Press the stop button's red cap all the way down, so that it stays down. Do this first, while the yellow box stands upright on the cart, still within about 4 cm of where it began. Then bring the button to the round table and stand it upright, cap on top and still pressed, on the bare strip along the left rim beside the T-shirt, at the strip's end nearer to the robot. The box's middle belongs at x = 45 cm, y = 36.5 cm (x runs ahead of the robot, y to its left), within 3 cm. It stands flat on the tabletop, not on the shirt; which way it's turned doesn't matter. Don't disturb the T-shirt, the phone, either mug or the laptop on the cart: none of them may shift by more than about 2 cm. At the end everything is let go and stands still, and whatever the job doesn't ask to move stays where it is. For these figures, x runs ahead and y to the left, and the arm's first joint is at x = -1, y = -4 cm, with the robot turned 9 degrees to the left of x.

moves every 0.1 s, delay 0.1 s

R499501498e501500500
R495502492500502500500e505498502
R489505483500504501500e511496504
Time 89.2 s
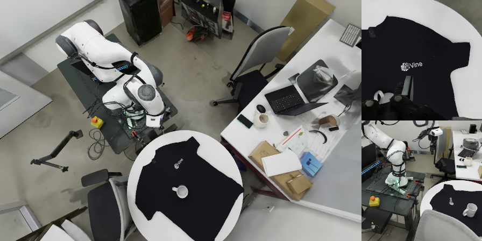C573 R478731315508600495578497563088e383662400

R481508471500507502500e520494506
R472512458500509503500e529491507
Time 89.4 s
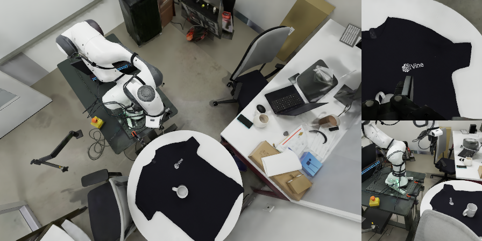C573 R477731314508600495579497561088e384661400

R462516448499511503500e537488506
R451519442500512504500e543486504
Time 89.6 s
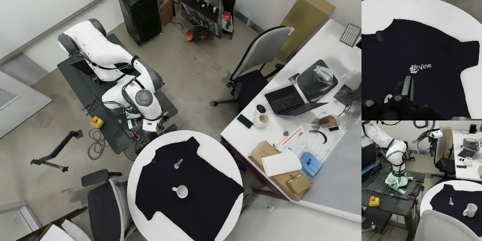C573 R472734307506600495583498555088e389660402

R440522439500514504500e547485501
R429524439501515505500e551484496
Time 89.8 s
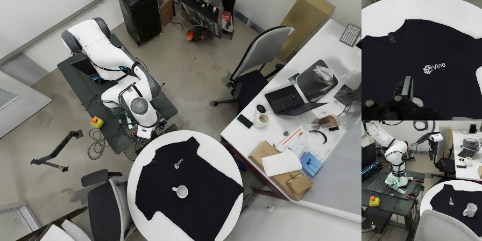C573 R466736301505600495586499551088e393659402

R418526442501516505500e553483491
R408528447502517505500e554483485
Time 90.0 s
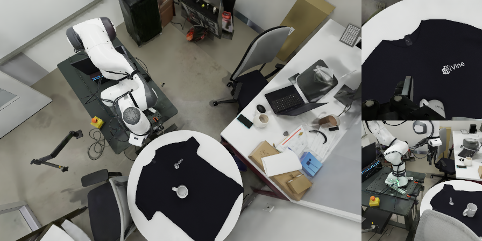C573 R456739292502600495590500543088e400657402

R398530455503518505500e553483479
R390531466504519505500e551483472
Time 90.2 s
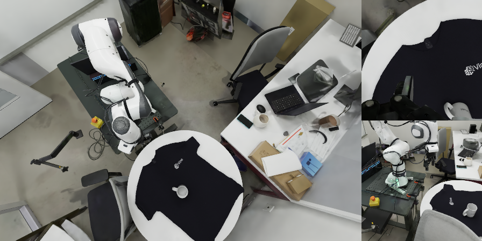C573 R438745283499600497595502532088e410654400

R384533478504519505500e546484467
R381534491505520504500e541485462
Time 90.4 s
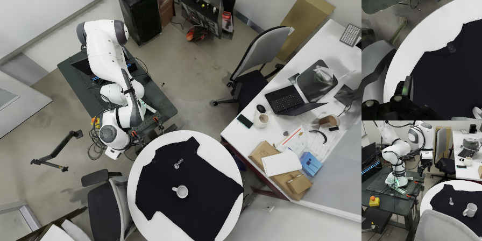C573 R426748280497600499597503524088e416652397

R380534505505520503500e534486458
R381534519505519502500e527487456
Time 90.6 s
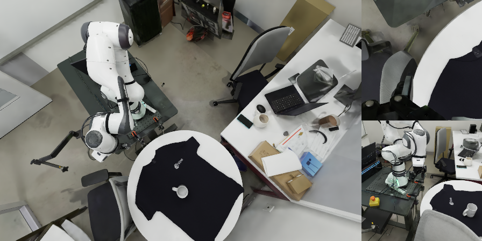C573 R408753279496600502599504513088e422650392

R385534533505519501500e520488454
R391534545505518500500e512489455
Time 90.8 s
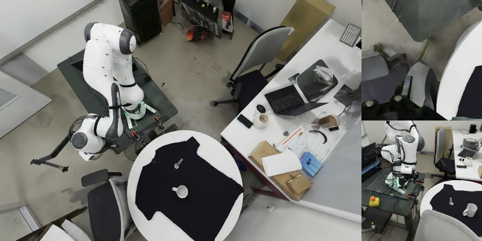C573 R390758283496600505600504502088e426649386

R400533555505518500500e505490456
R410532562505517499500e498491458
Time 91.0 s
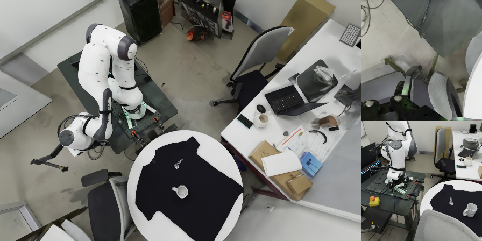C573 R371764292497600509599504489088e429647379

R422531567505516499500e493493462
R433529570504515498500e489494466
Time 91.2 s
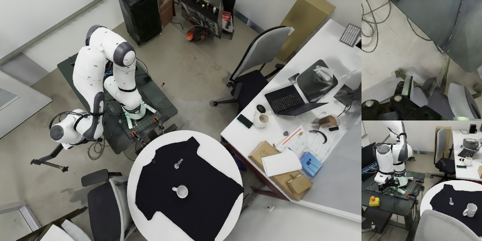C573 R358769302500599512598503479088e428646373

R444527570503513498500e486495471
R454525568503512498500e485496476
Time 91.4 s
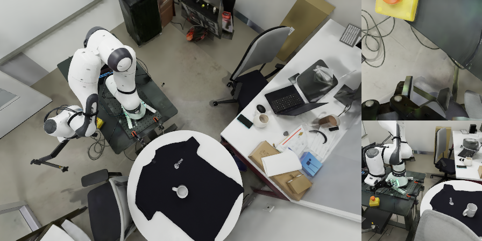C573 R350773313503599514596502471088e427645369

R463522563502510498500e485497481
R471519556502509499500e486498485
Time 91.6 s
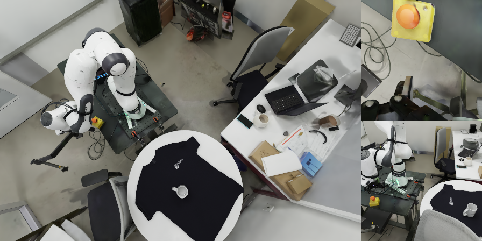C573 R344776323505599515594500465088e425644365

R478516547501507499500e488498489
R484512537501505500500e490499492
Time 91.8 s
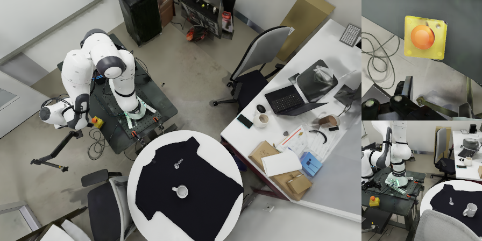C573 R342778329507599516592500461088e423644364

R489508525e494499495
R493504514e497500498
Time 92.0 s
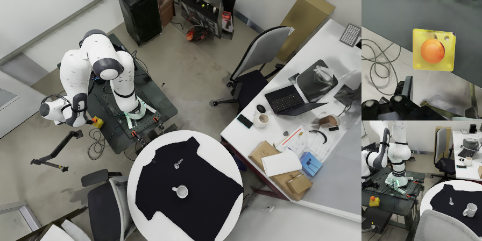C573 R340781335509598516590499457088e421644362

R495501508
R495500505
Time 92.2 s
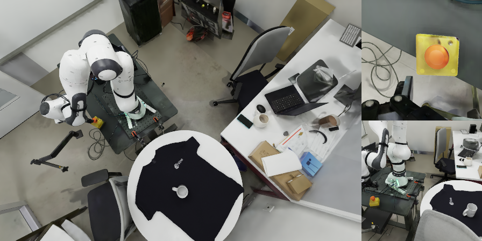C573 R339781336509598516590499457088e421644362

R495500504
R496500504
R496500504
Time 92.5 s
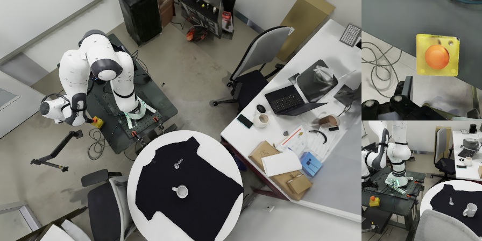C573 R339781336509598516590499457088e421644362

R497500504
R498500504
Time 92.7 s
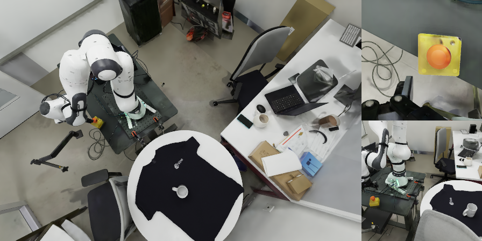C573 R339781336508598516591500458088e421644362

R499499503
R499499501
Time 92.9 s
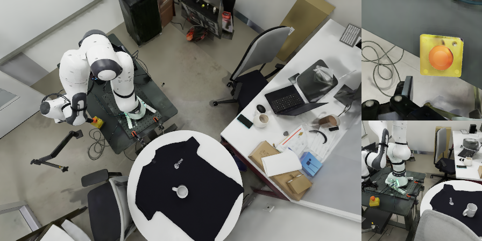C573 R338781337508598516591500458088e421644362

hold
hold
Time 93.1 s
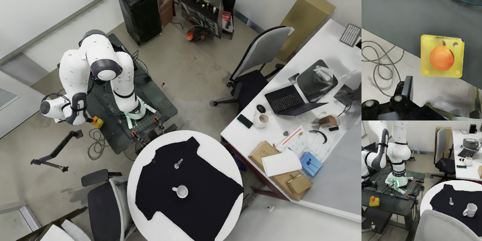C573 R338781337507598516591500458088e421644362

hold
R502506503500500500460
R503514507500501500460
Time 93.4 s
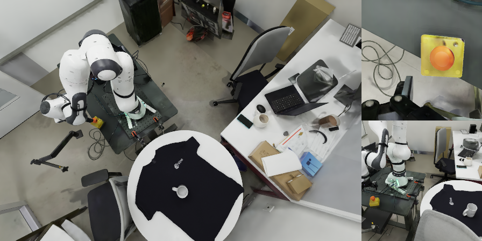C573 R338781337507598516591500458085e421644362

R504522509500501500460
R504527509500501499460
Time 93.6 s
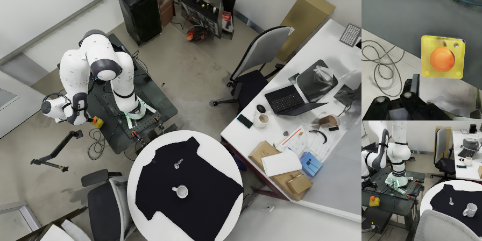C573 R338783338507599516591501458071e420644362

R503530507500501499460
R501532505500501499460
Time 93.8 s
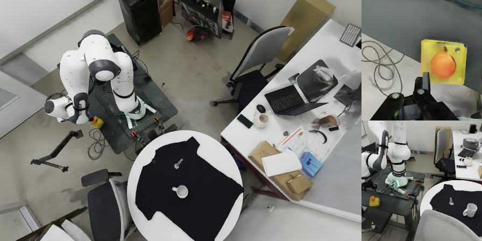C573 R339786339506599515591501458052e419644361

R500532503501502499460
R500532502501502499461
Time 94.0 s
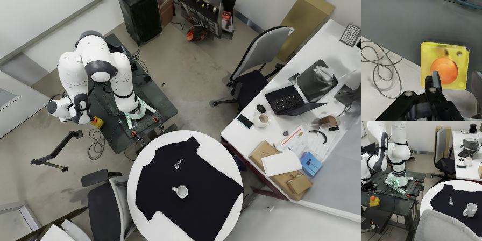C573 R340790340506599515591501459034e415644360

R499525501501503499471
R499521500501503499480
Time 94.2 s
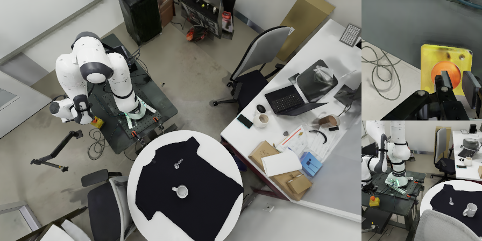C573 R340795341507599515591500459010e410644359

R499517499501503499489
R498516499501503499500
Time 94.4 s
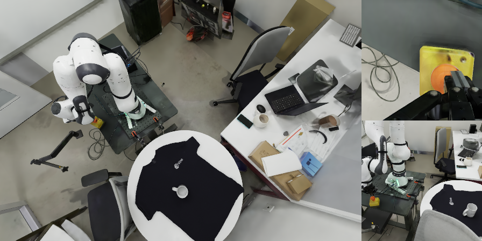C573 R340797341507599515591500459000e407644358

R498515499501503500500
R497512499501503500500
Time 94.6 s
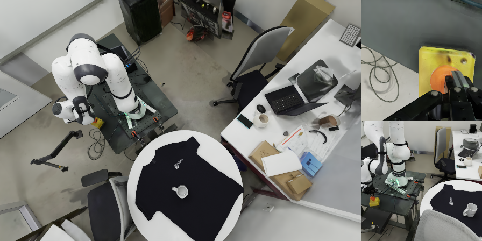C573 R340799341507599515591500459000e406644357

R497512499501503500500
R498514499501503499500
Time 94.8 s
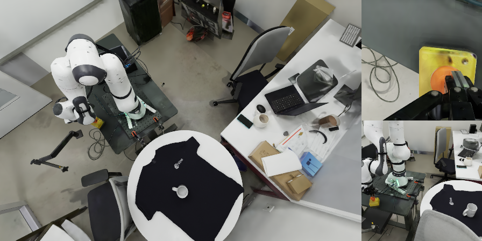C573 R340799341507599515591500459000e405645357

R498516499501503499500
R499517499501503499500
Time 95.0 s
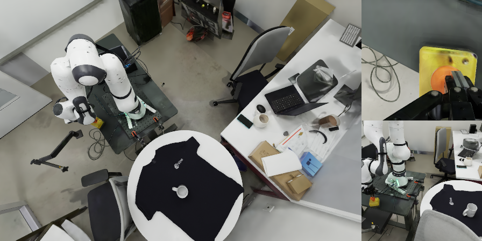C573 R340799341506599515591500459000e405645357

R499518499501503499500
R499516499501503499500
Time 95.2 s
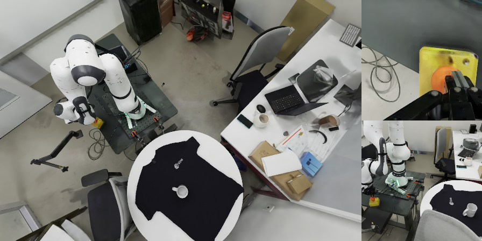C573 R340800340506599515591501459000e404645357

R500516499501503498500
R500516499501503498500
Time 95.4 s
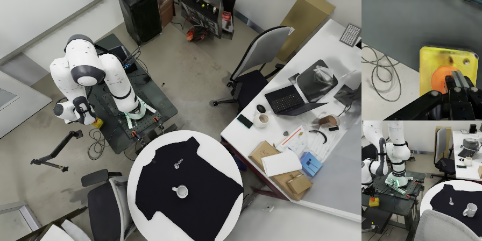C573 R339800340506599515591501459000e404645357

R500515499501503498500
R500515499501503498500
R500515499501503498500
R500515499501503498500
R500515500501503498500
R500515500501503498500
R500515499501503498500
R501515500501503498500
R501515500501503498500
R501515500501503498500
R501504499501503498500
R501492499501503498500
R500490496501503498540
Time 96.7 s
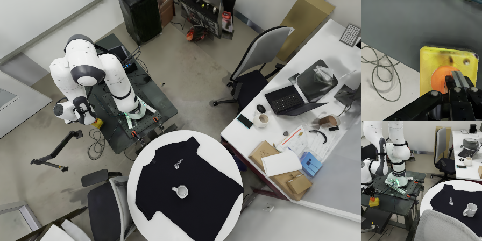C573 R339800340505599515591501459000e404645357

R500488492501503498540
R500489491500503498540
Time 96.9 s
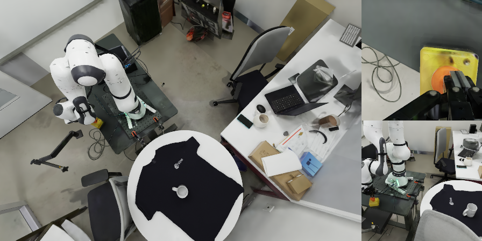C573 R339799341506599516591501459007e404645357

R501492491500503498540
R503495493500503498540
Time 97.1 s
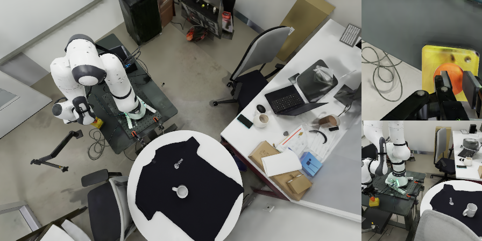C573 R338798340505599516591502459029e405645357

R504498494500502498540
R504505494500502498540
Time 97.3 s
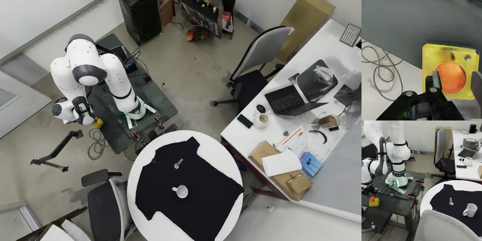C573 R338798340505599516591502459042e405645357

R504511494500502498540
R504517494500502498533
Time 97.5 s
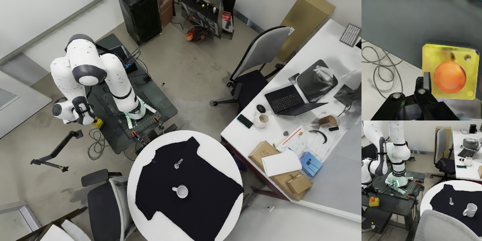C573 R338798340505599516591502459059e405645357

R503520494500502498524
R503521495500502498515
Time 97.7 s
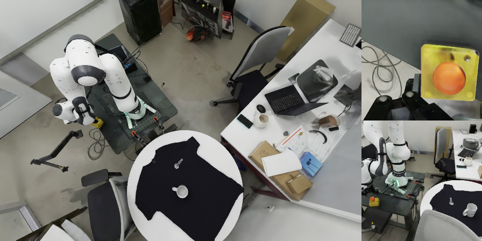C573 R339800340506599515591501459081e403645356

R501519495501503498507
R500516496501503499500
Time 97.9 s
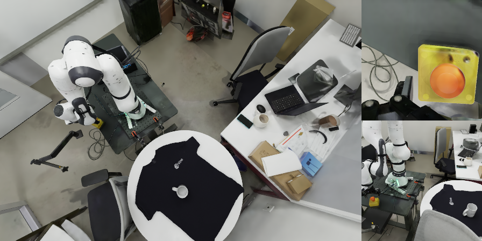C573 R339802339507599515591500459088e401645355

R498514496501503499500
R497513497
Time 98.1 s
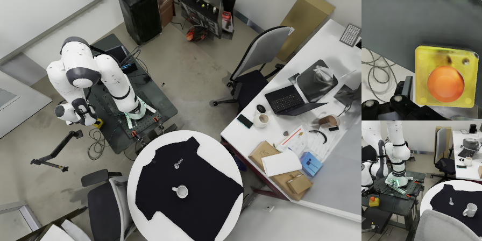C573 R340804339507599515591500459088e398646355

R496513497
R496512497
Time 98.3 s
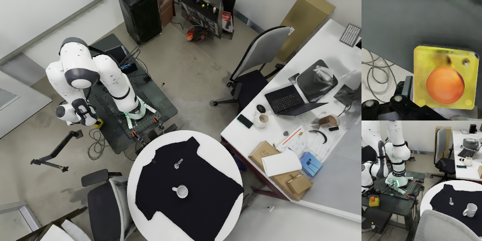C573 R340806339507599515591499459088e396646354

R496510498501503500500
R496507498501503500500
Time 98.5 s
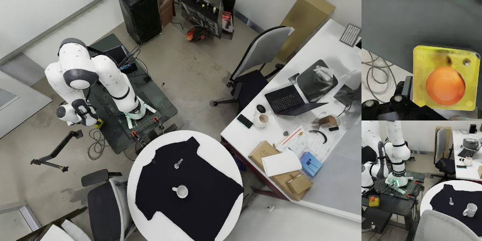C573 R340807339507599515591499459088e395647354

R496505499501503500500
R496504499501503500500
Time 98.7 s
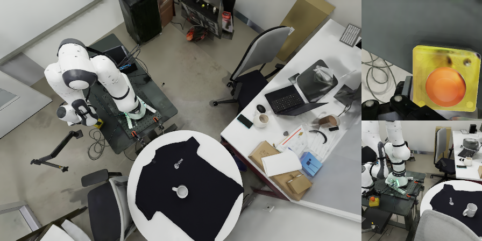C573 R340807339507599515591499459088e395647353

R496504499501503500500
R496503499
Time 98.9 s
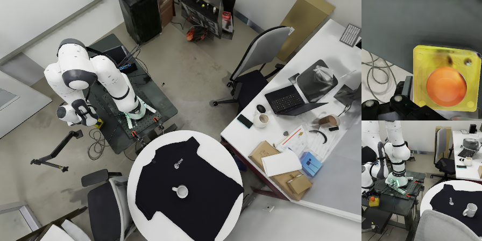C573 R340807339507599515591500458088e394647353

R498503499
R499502500
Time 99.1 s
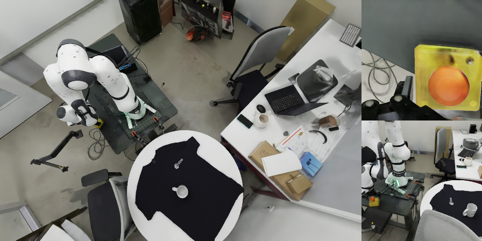C573 R339808339508599515590500457088e393647353

hold
hold
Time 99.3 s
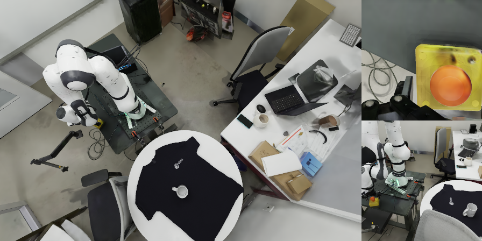C573 R339808339508598515590500456088e392648353

hold
hold
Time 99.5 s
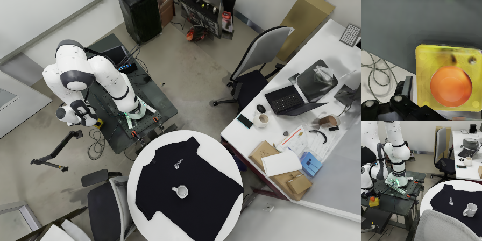C573 R339808339508598515590500456088e392648353

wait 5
R499504499
R498509499500499500500
R498510499
R498513499
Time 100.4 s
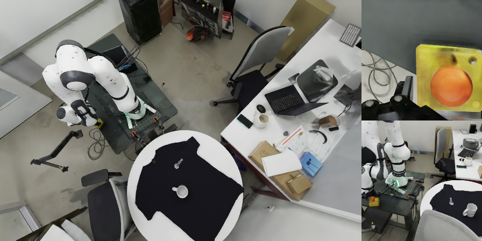C573 R339809339508598516590500457088e392648353

R498514499
R497515499
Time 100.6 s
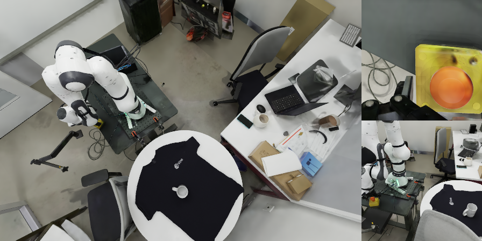C573 R339810338508598516591500458088e390648352

R497512500
R497513500
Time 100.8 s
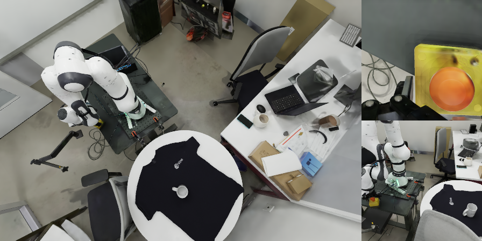C573 R339811338508598516591500458088e389649352

R497513500
R497512500
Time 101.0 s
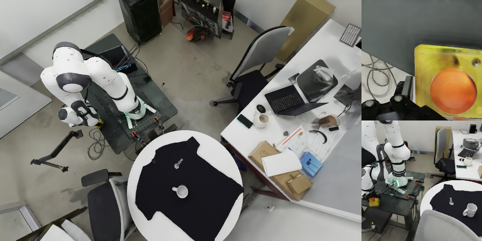C573 R339812338508598516591500458088e387650351

R498510500
R498509499
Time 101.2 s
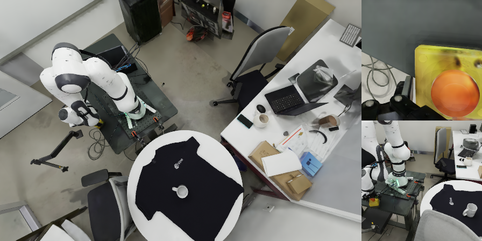C573 R339814338508598516591500458088e386650351

R498507499
R498506499
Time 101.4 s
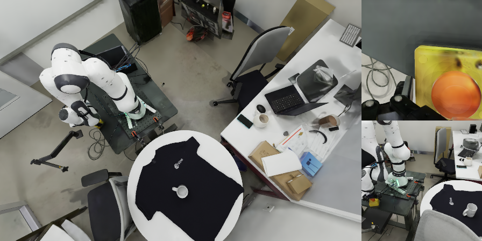C573 R339814338508598516591499457088e385651351

R498505499
R498504499
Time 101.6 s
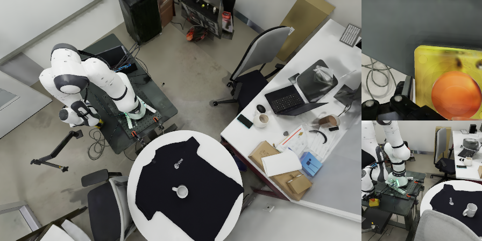C573 R339815338508598516591499457088e385651351

R498504499
R498504499
R498504499
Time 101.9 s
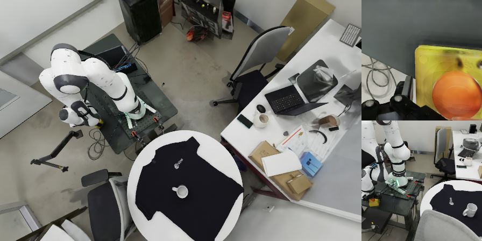C573 R339815338508598515590500457088e384651351

R499503499
hold
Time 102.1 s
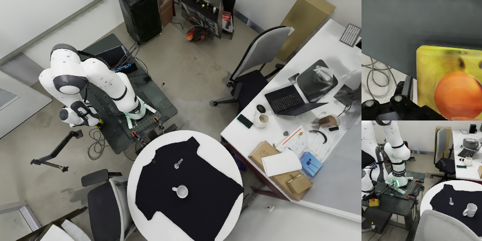C573 R339815338508598515590500457088e383651350

hold
hold
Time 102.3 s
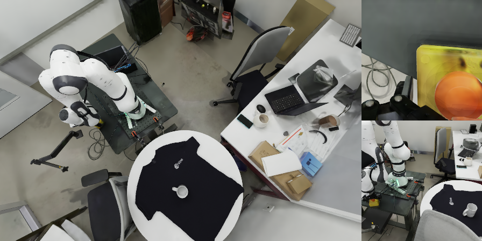C573 R338816338508598516590499457088e383651350

hold
R500499501500500500460
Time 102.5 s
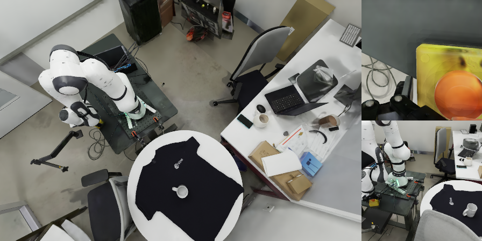C573 R338816338508598516590499457088e383652350

R500499501500500500460
R500499500500500500460
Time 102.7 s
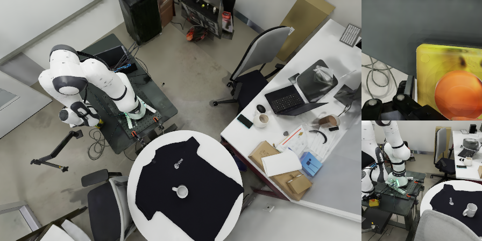C573 R338816338508598516590499457080e383652350

R501499500500500500460
R501499500500500500460
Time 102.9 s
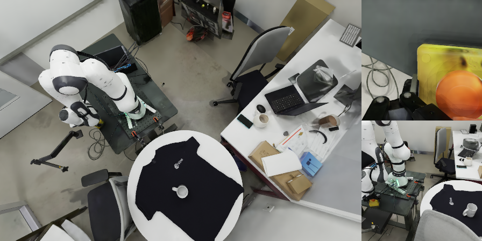C573 R338816338508598516590500457076e383652350

R501499500500500500460
hold
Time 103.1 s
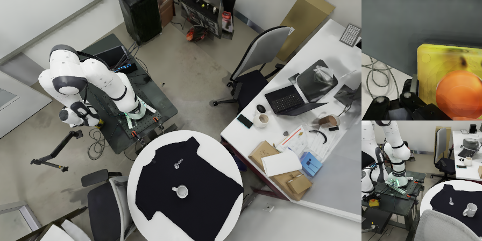C573 R338816338508598516590500457076e383651350

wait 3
R501488500
R501477500
R502455498501499500490
R503436495
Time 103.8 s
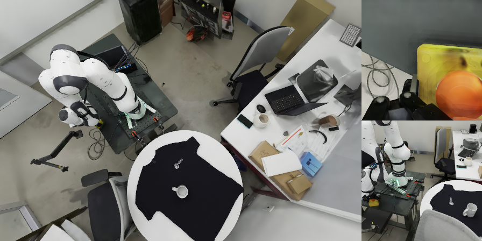C573 R338814338508598516590500457076e385651350

R509427482500494500490
R516426470499490501490
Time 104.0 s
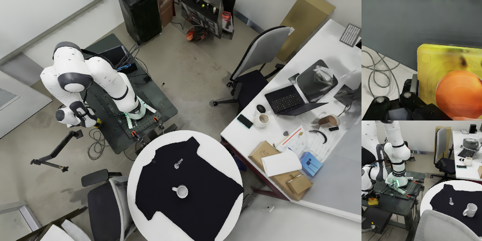C573 R337808337508598517590500457076e392648352

R522445466498489501490
R524464470498490500490
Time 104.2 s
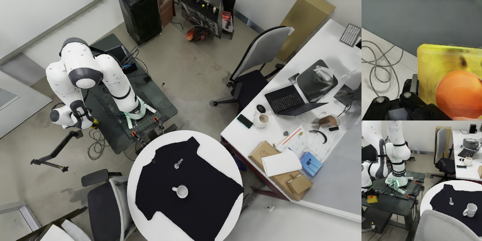C573 R338798332507598518592501461076e402645354

R523481479498492499490
R519490486499494498490
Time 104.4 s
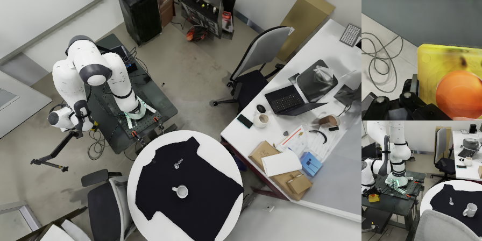C573 R340792327504598518594502465076e410644356

R514494489499495497490
R512494490499496497490
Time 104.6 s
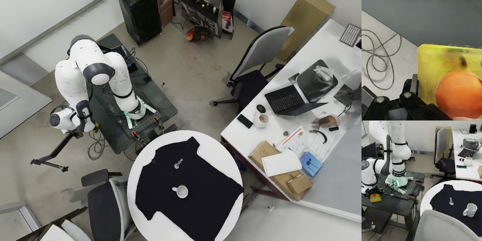C573 R343792325504598518595502468076e412644356

R510493490499496498490
R509492490499496498490
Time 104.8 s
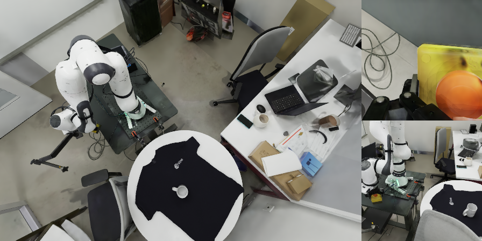C573 R344792323504598518595502470076e412644356

R509492489499496498490
R509492490499497498490
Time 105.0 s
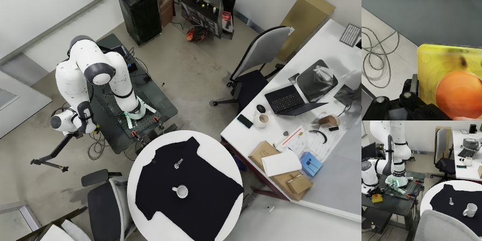C573 R344792322504598518596502471076e412644356

R507492492499497498490
R505492495499498498490
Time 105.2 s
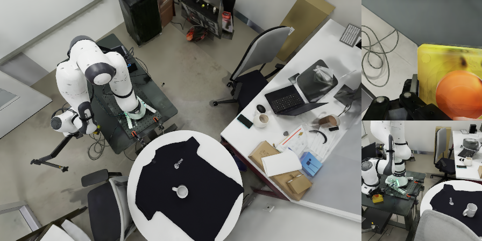C573 R345792321503598518596502472076e412644356

R504492497
R504492497
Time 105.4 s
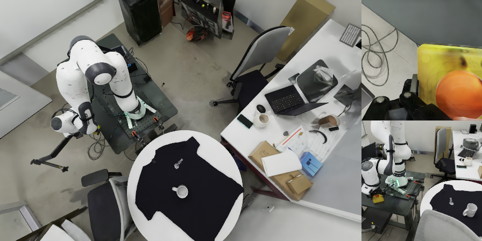C573 R345792321503598518596502473076e412644356

R504492497
R502493497
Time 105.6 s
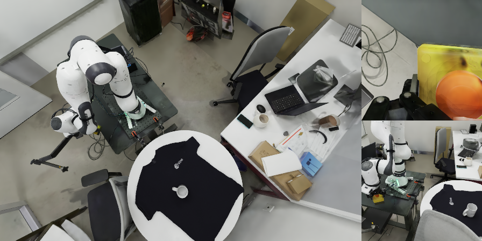C573 R346791321504598518596501473076e413644356

R501495498
R500497499
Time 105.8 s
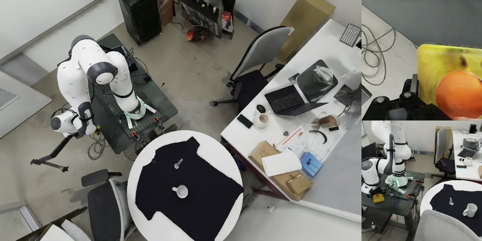C573 R346790320505598517596500473076e414644356

hold
hold
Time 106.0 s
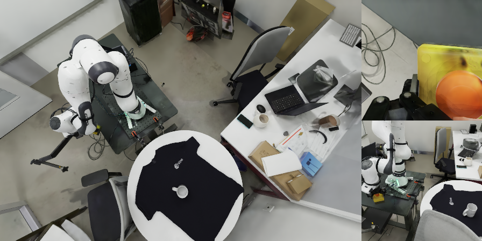C573 R346789320505598517596500474076e415644357

hold
hold
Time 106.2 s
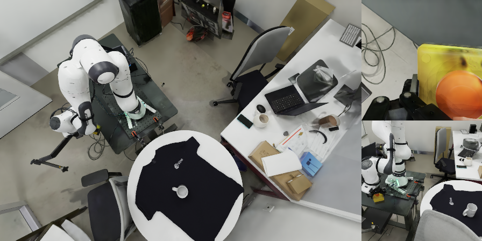C573 R346789320505598517596500474076e415644357

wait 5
R508502488500499500490
R516502476500498500490
R525502466500497500490
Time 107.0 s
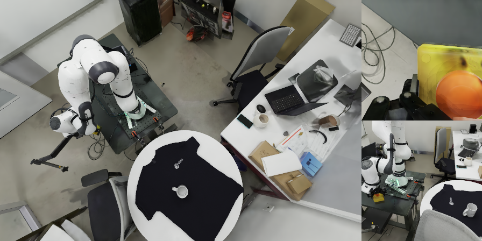C573 R348789318505598517597500475076e415644356

R530503460500496500490
R532503460500497500490
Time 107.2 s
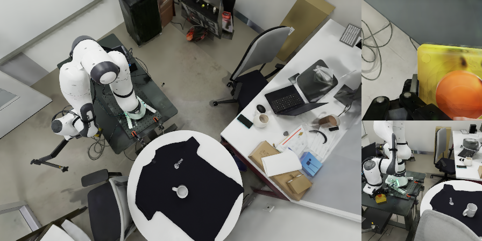C573 R351790314504598517597500477076e416644356

R534503462500497500490
R535502464
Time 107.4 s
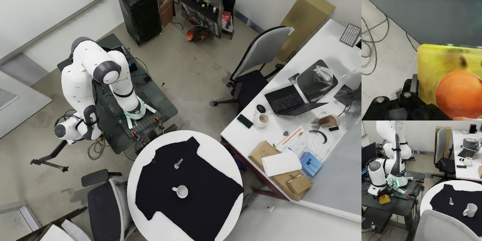C573 R355790308504599517598500480076e417644355

R535502465501498500490
R537502467501498500490
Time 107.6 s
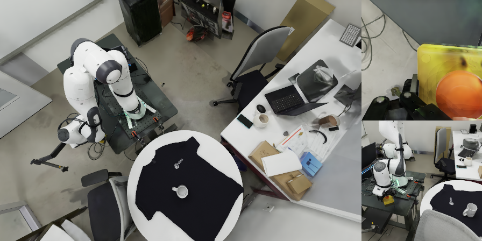C573 R362790302503599517599499483076e418644354

R538502468501498500490
R539502470500498500490
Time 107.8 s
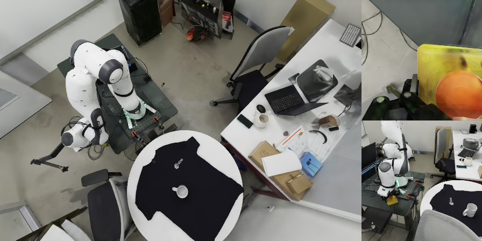C573 R366790298503598517599500485076e418644354

R541502473500498500490
R543501475500498500490
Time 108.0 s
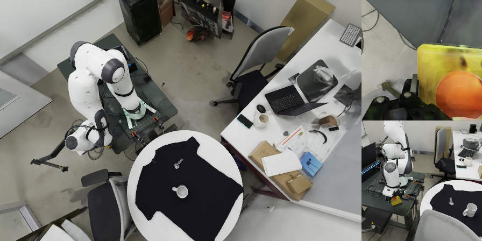C573 R373790293503599517599499488076e419644353

R543501476501498501490
R545500479501498501490
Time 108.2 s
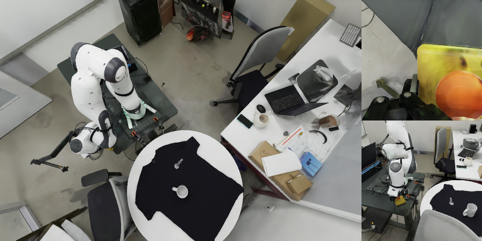C573 R378791290503599517599499489076e420644353

R546500480501498501490
R546500482500499500490
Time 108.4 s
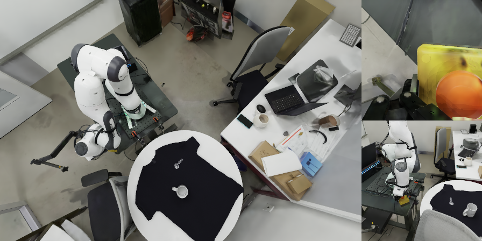C573 R385791287502598517600500492076e421644353

R546500485500499500490
R547500488500498500490
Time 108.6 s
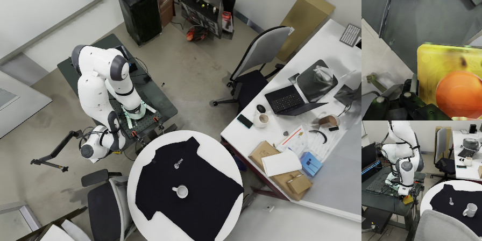C573 R392791284502598517600499494076e422644353

R547499490
R548499492500498501490
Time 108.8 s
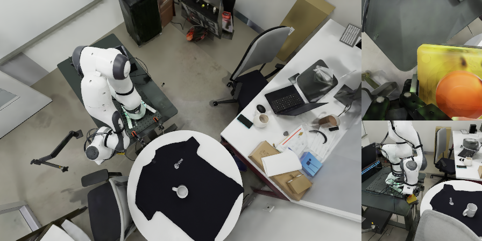C573 R399791283502598517600499496076e424644353

R549498494500498501490
R548498496500498501490
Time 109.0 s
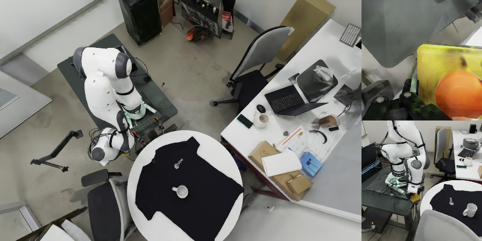C573 R406791281502598517600499498076e425645354

R548498499500498502490
R547497501500498502490
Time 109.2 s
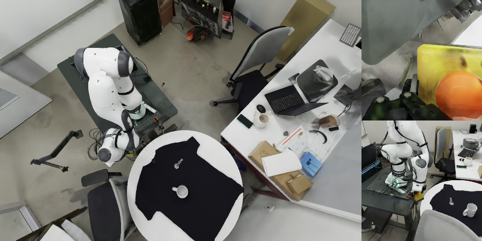C573 R414791281501598518600498501076e426645354

R547497503500498502490
R546497505500498502490
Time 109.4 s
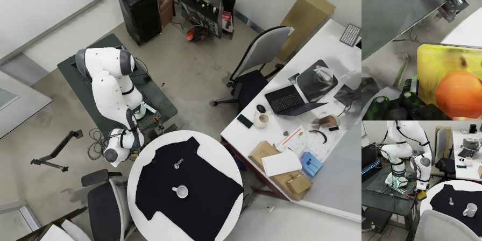C573 R423792281501598518600498504076e427645355

R546497507499498502490
R545498508
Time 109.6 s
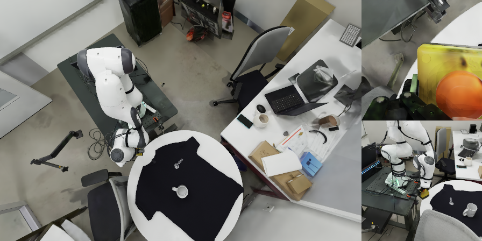C573 R428792281501598518600498506076e428645355

R545499509499499502490
R545501509499498502490
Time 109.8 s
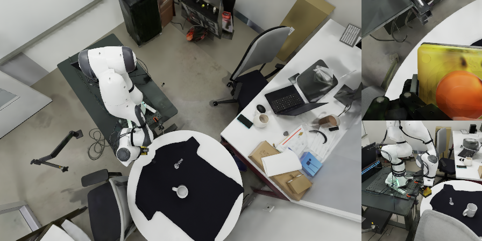C573 R436792283500598519600498508076e429645356

R545502508
R546505507499498501490
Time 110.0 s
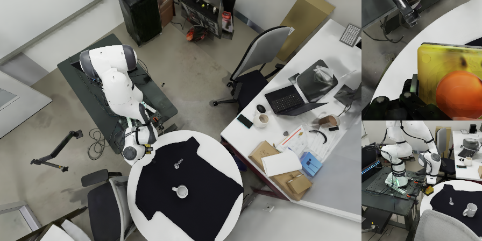C573 R442792284499598519600499510076e430645357

R547508506499498501490
R548510506499498500490
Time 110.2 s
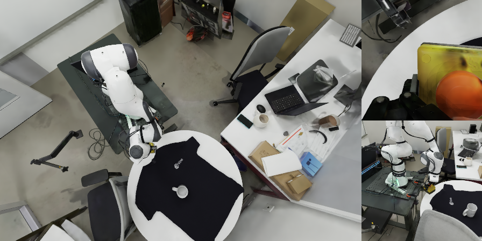C573 R450793286497598519599500513076e431645357

R549513505
R549515504499498500490
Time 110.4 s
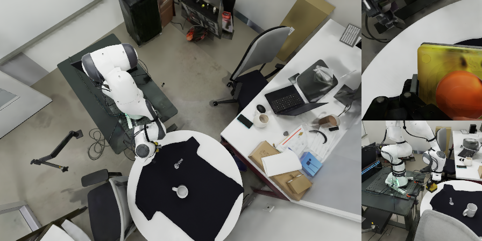C573 R456794288497598519599500514076e431645355

R548516503499498500490
R549516504499497499490
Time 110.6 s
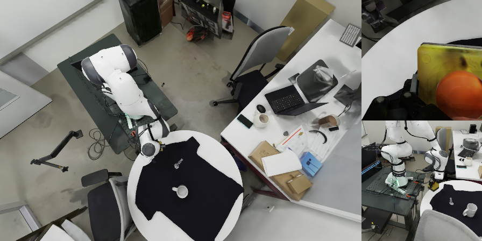C573 R462795289496598518599501516076e431646352

R551517504499497499490
R551517505
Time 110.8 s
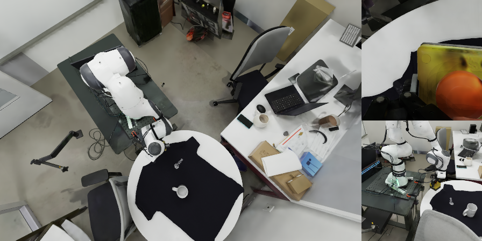C573 R468797290496598518598501518076e429646347

R553518505500498498490
R555518506500498498490
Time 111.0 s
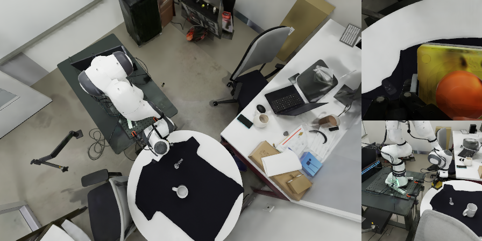C573 R475799291494598517598502521076e428647341

R554518506500498498490
R554519507500498498490
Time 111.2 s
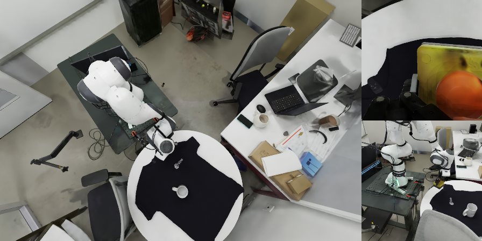C573 R482800292494598517597502523076e427649334

R554519507500498498490
R553519507500498498490
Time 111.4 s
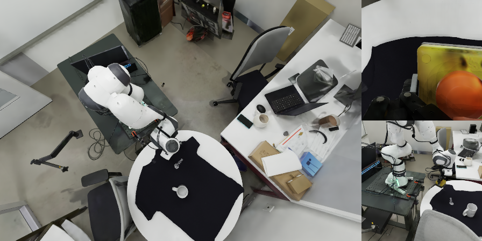C573 R489802293495598517597501525076e427651328

R552519507500497499490
R552518507
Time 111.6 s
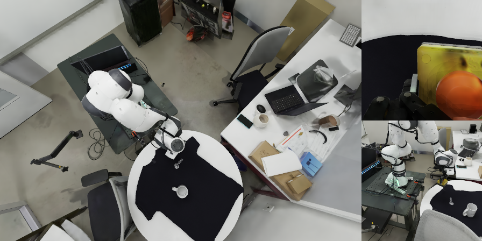C573 R497804294495598517596500527076e429654323

R551518507500497500490
R550517507500497501490
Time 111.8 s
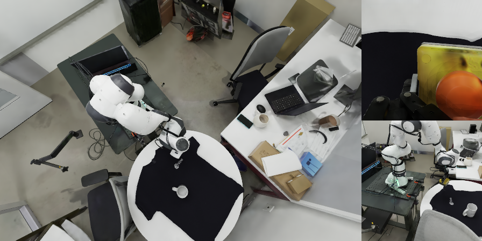C573 R504806296496598517596499529076e432657319

R550516507500496501490
R549515507499497502490
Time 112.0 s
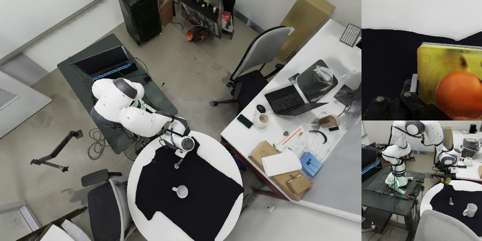C573 R513807297496598518595498531076e436661315

R549514507499497502490
R549514507499497502490
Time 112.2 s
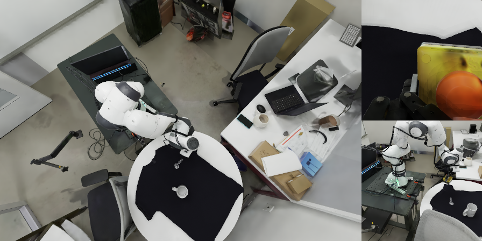C573 R518808298496598518594498533076e439663313

R549514507499497502490
R548518506499496502490
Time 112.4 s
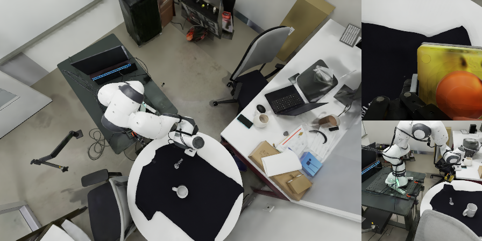C573 R526808300495598518594498535076e442666311

R548522506498496502490
R547525506498497502490
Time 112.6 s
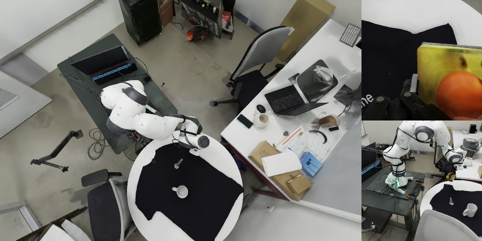C573 R533809301495598518593498537076e446669310

R545531506498497502490
R543536505498497502490
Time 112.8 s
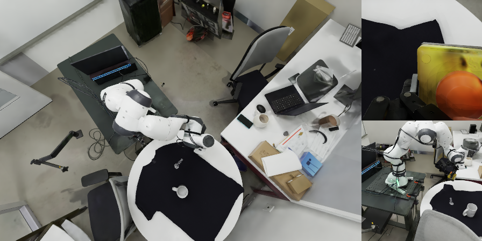C573 R539811302495598518592498539076e451673309

R541539505498497502490
R537545504498496502490
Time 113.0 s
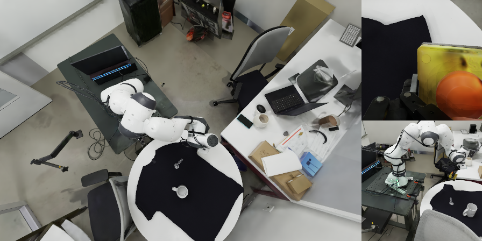C573 R545815303494598518591498541076e456678308

R532549503498496502490
R527549502498497502490
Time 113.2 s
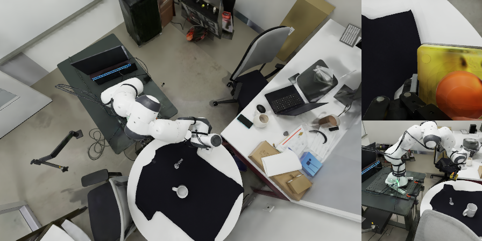C573 R552821304494598518590498544076e461685306

R520542501498498502490
R514538500497498502490
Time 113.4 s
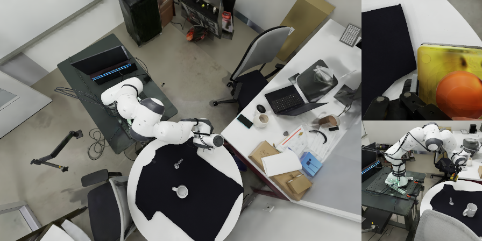C573 R554825305494598518590498544076e464689306

R509533499497498502490
R506530499497499502490
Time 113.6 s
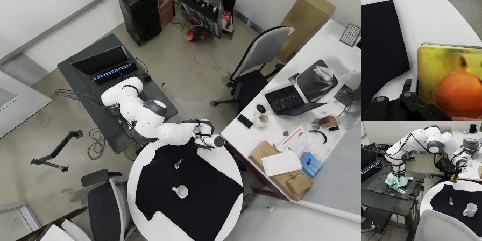C573 R556830305493598519589498545076e467694305

R504527500497499501490
R503524501497499501490
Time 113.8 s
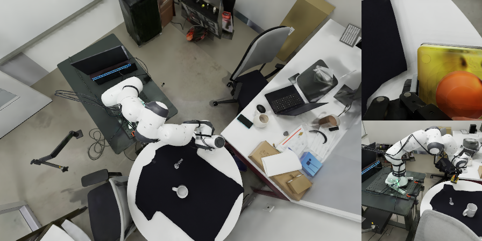C573 R557832304493598519590498544076e468696305

R503521501496499501490
R503520501496499501490
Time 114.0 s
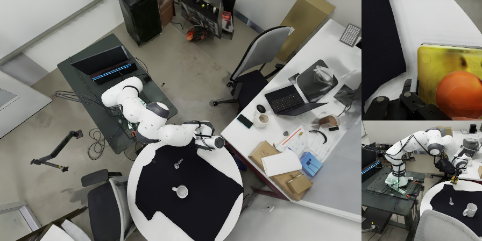C573 R557834304493598519590498544076e468697305

R503520501496499501490
R502520501496499500490
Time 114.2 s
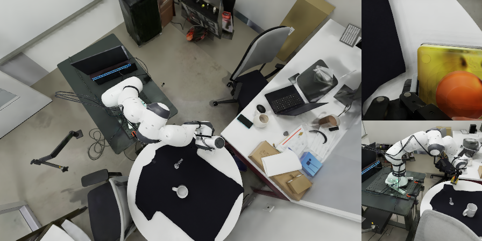C573 R557836304492598519590498544076e469698305

R501520501497499500490
R501517502497499500490
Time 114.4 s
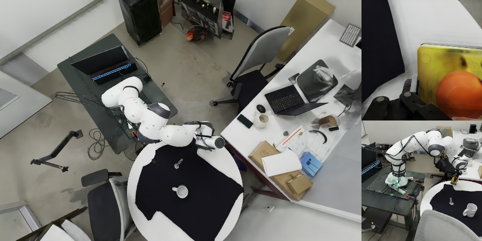C573 R557837304492598519590499545076e469699305

R502515502497499500490
R502513502496499500490
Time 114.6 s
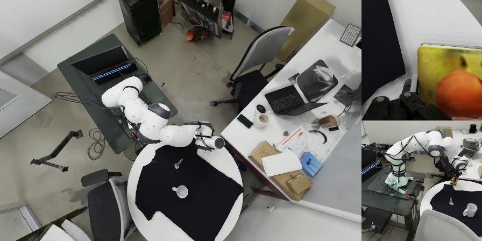C573 R557838304492598519590499544076e470700305

R502511502496498500490
R502511502496498500490
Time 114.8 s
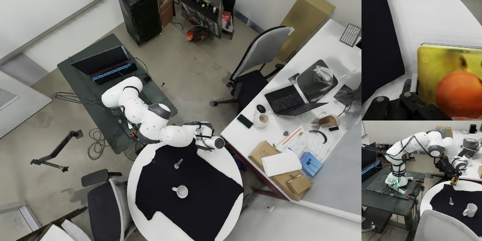C573 R557838304492598519590499544076e470701305

R502511502496499500490
R502510502
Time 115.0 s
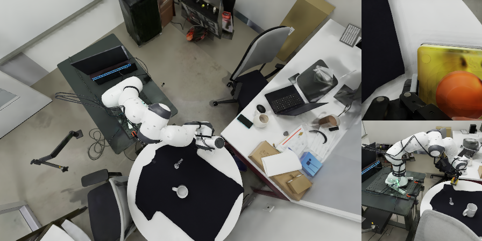C573 R557839304492598518589499546076e470701305

R501507502
R501503500
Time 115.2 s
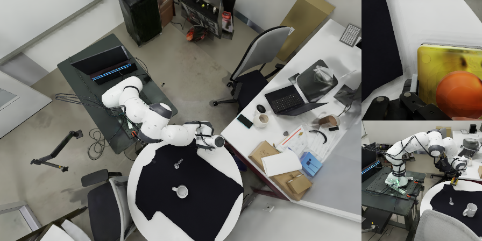C573 R558840305492598516589500546076e471701306

R499503499
R498503499
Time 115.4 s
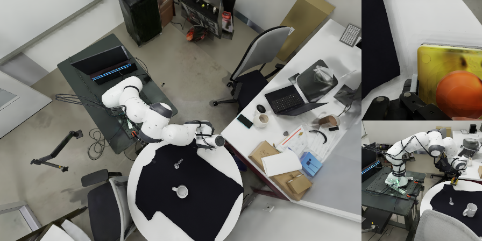C573 R558840305492598516589500546076e471701306

R498503499
R498503499
R498503499
R498503499
R498503499
R498503499
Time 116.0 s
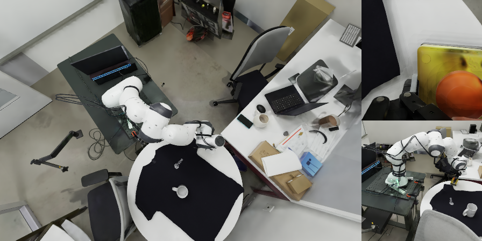C573 R558840305492598516589500545076e471701306

R498503500
R498503500500500500514
R498503500500500500512
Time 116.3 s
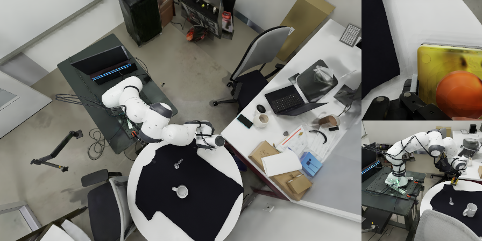C573 R558840305492598515589500545076e471701306

R498503500500500500512
R498501501501499500507
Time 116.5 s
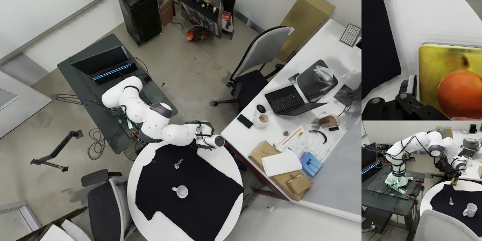C573 R557842304492599515589501545088e472702306

R501497503
R502493503
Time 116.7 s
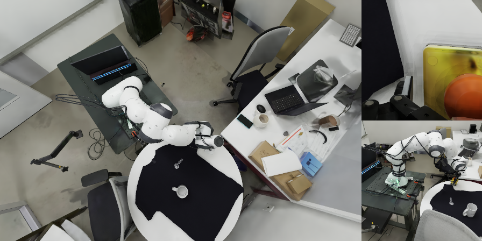C573 R557843304492598515589501545088e472702306

R503493502
R502493502
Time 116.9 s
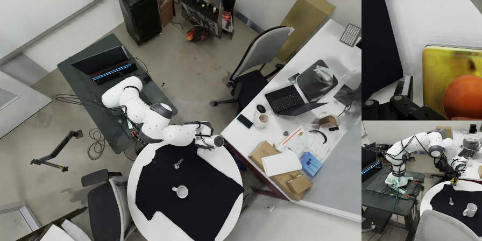C573 R557843305492599515589500545088e472702306

R500494500
R498495499
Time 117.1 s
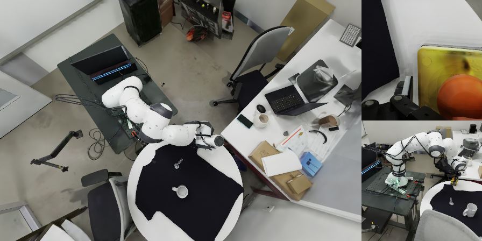C573 R558842305492599515589500545088e472702306

R497496499
R497487498
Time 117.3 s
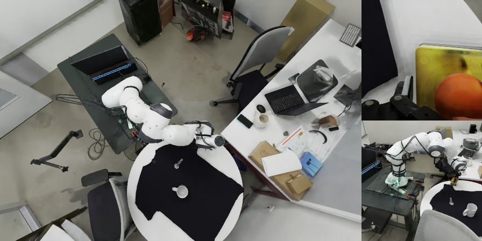C573 R558842305493599515589499545088e472702306

R498477497
R499458495
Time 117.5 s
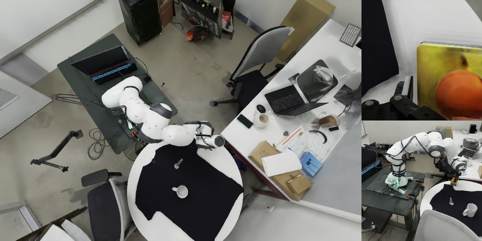C573 R559841304493599515589499546088e471702306

R500443493
R499431493
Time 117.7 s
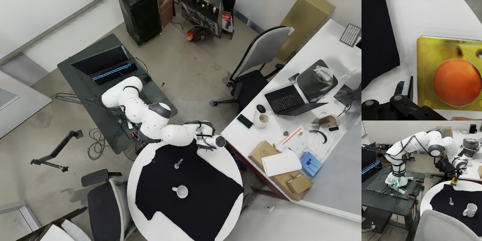C573 R560834302493599515589499546088e470698306

R498425494
R494446498
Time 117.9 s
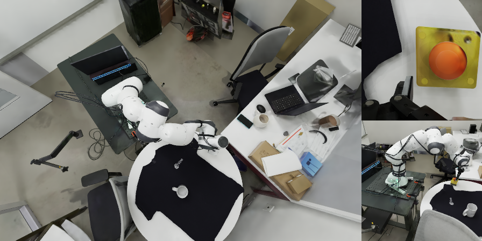C573 R561826301493599515589499546088e468694306

R492469502
R490490505
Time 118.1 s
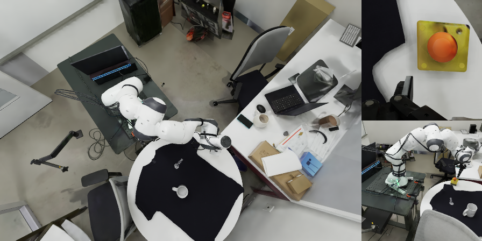C573 R562816299493599514589500546088e466689308

R491502507
R492505507
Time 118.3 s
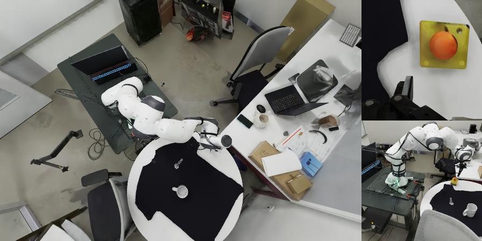C573 R561814299492599514589501547088e465687308

R495503505
R497501503
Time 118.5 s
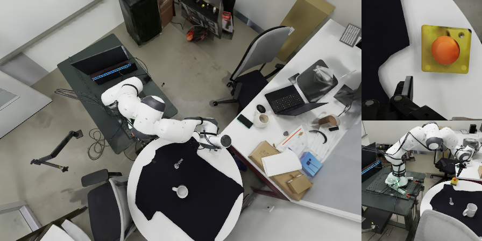C573 R560815300491598515589501546088e465687308

hold
hold
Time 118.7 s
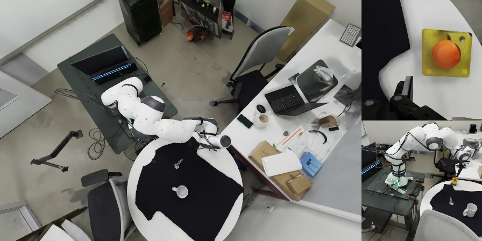C573 R559815301491598516589500546088e465687308

hold
hold
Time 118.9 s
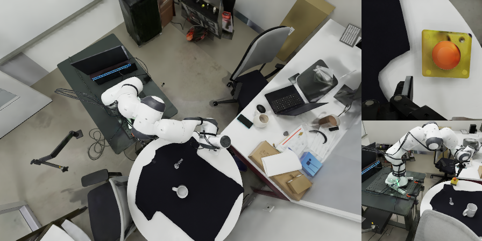C573 R559815301491598517589500546088e465687308

hold
hold
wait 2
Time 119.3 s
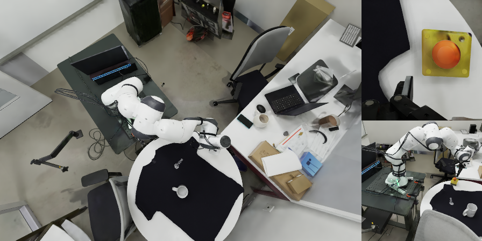C573 R560815301492598516589500546088e465687308

hold
hold
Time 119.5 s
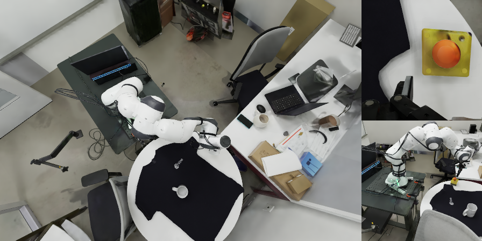C573 R560815300492598516589500546088e465686308

hold
hold
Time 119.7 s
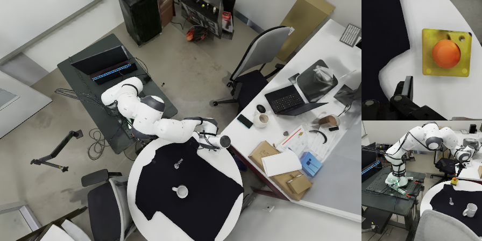C573 R559815301492598516589500546088e465686308

hold
hold
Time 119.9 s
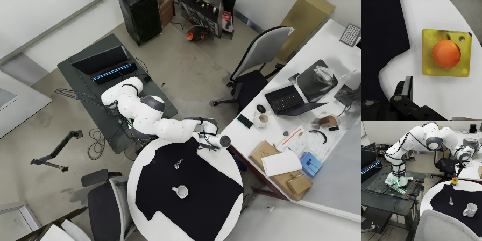C573 R559815301492598516589500546088e465686308

done
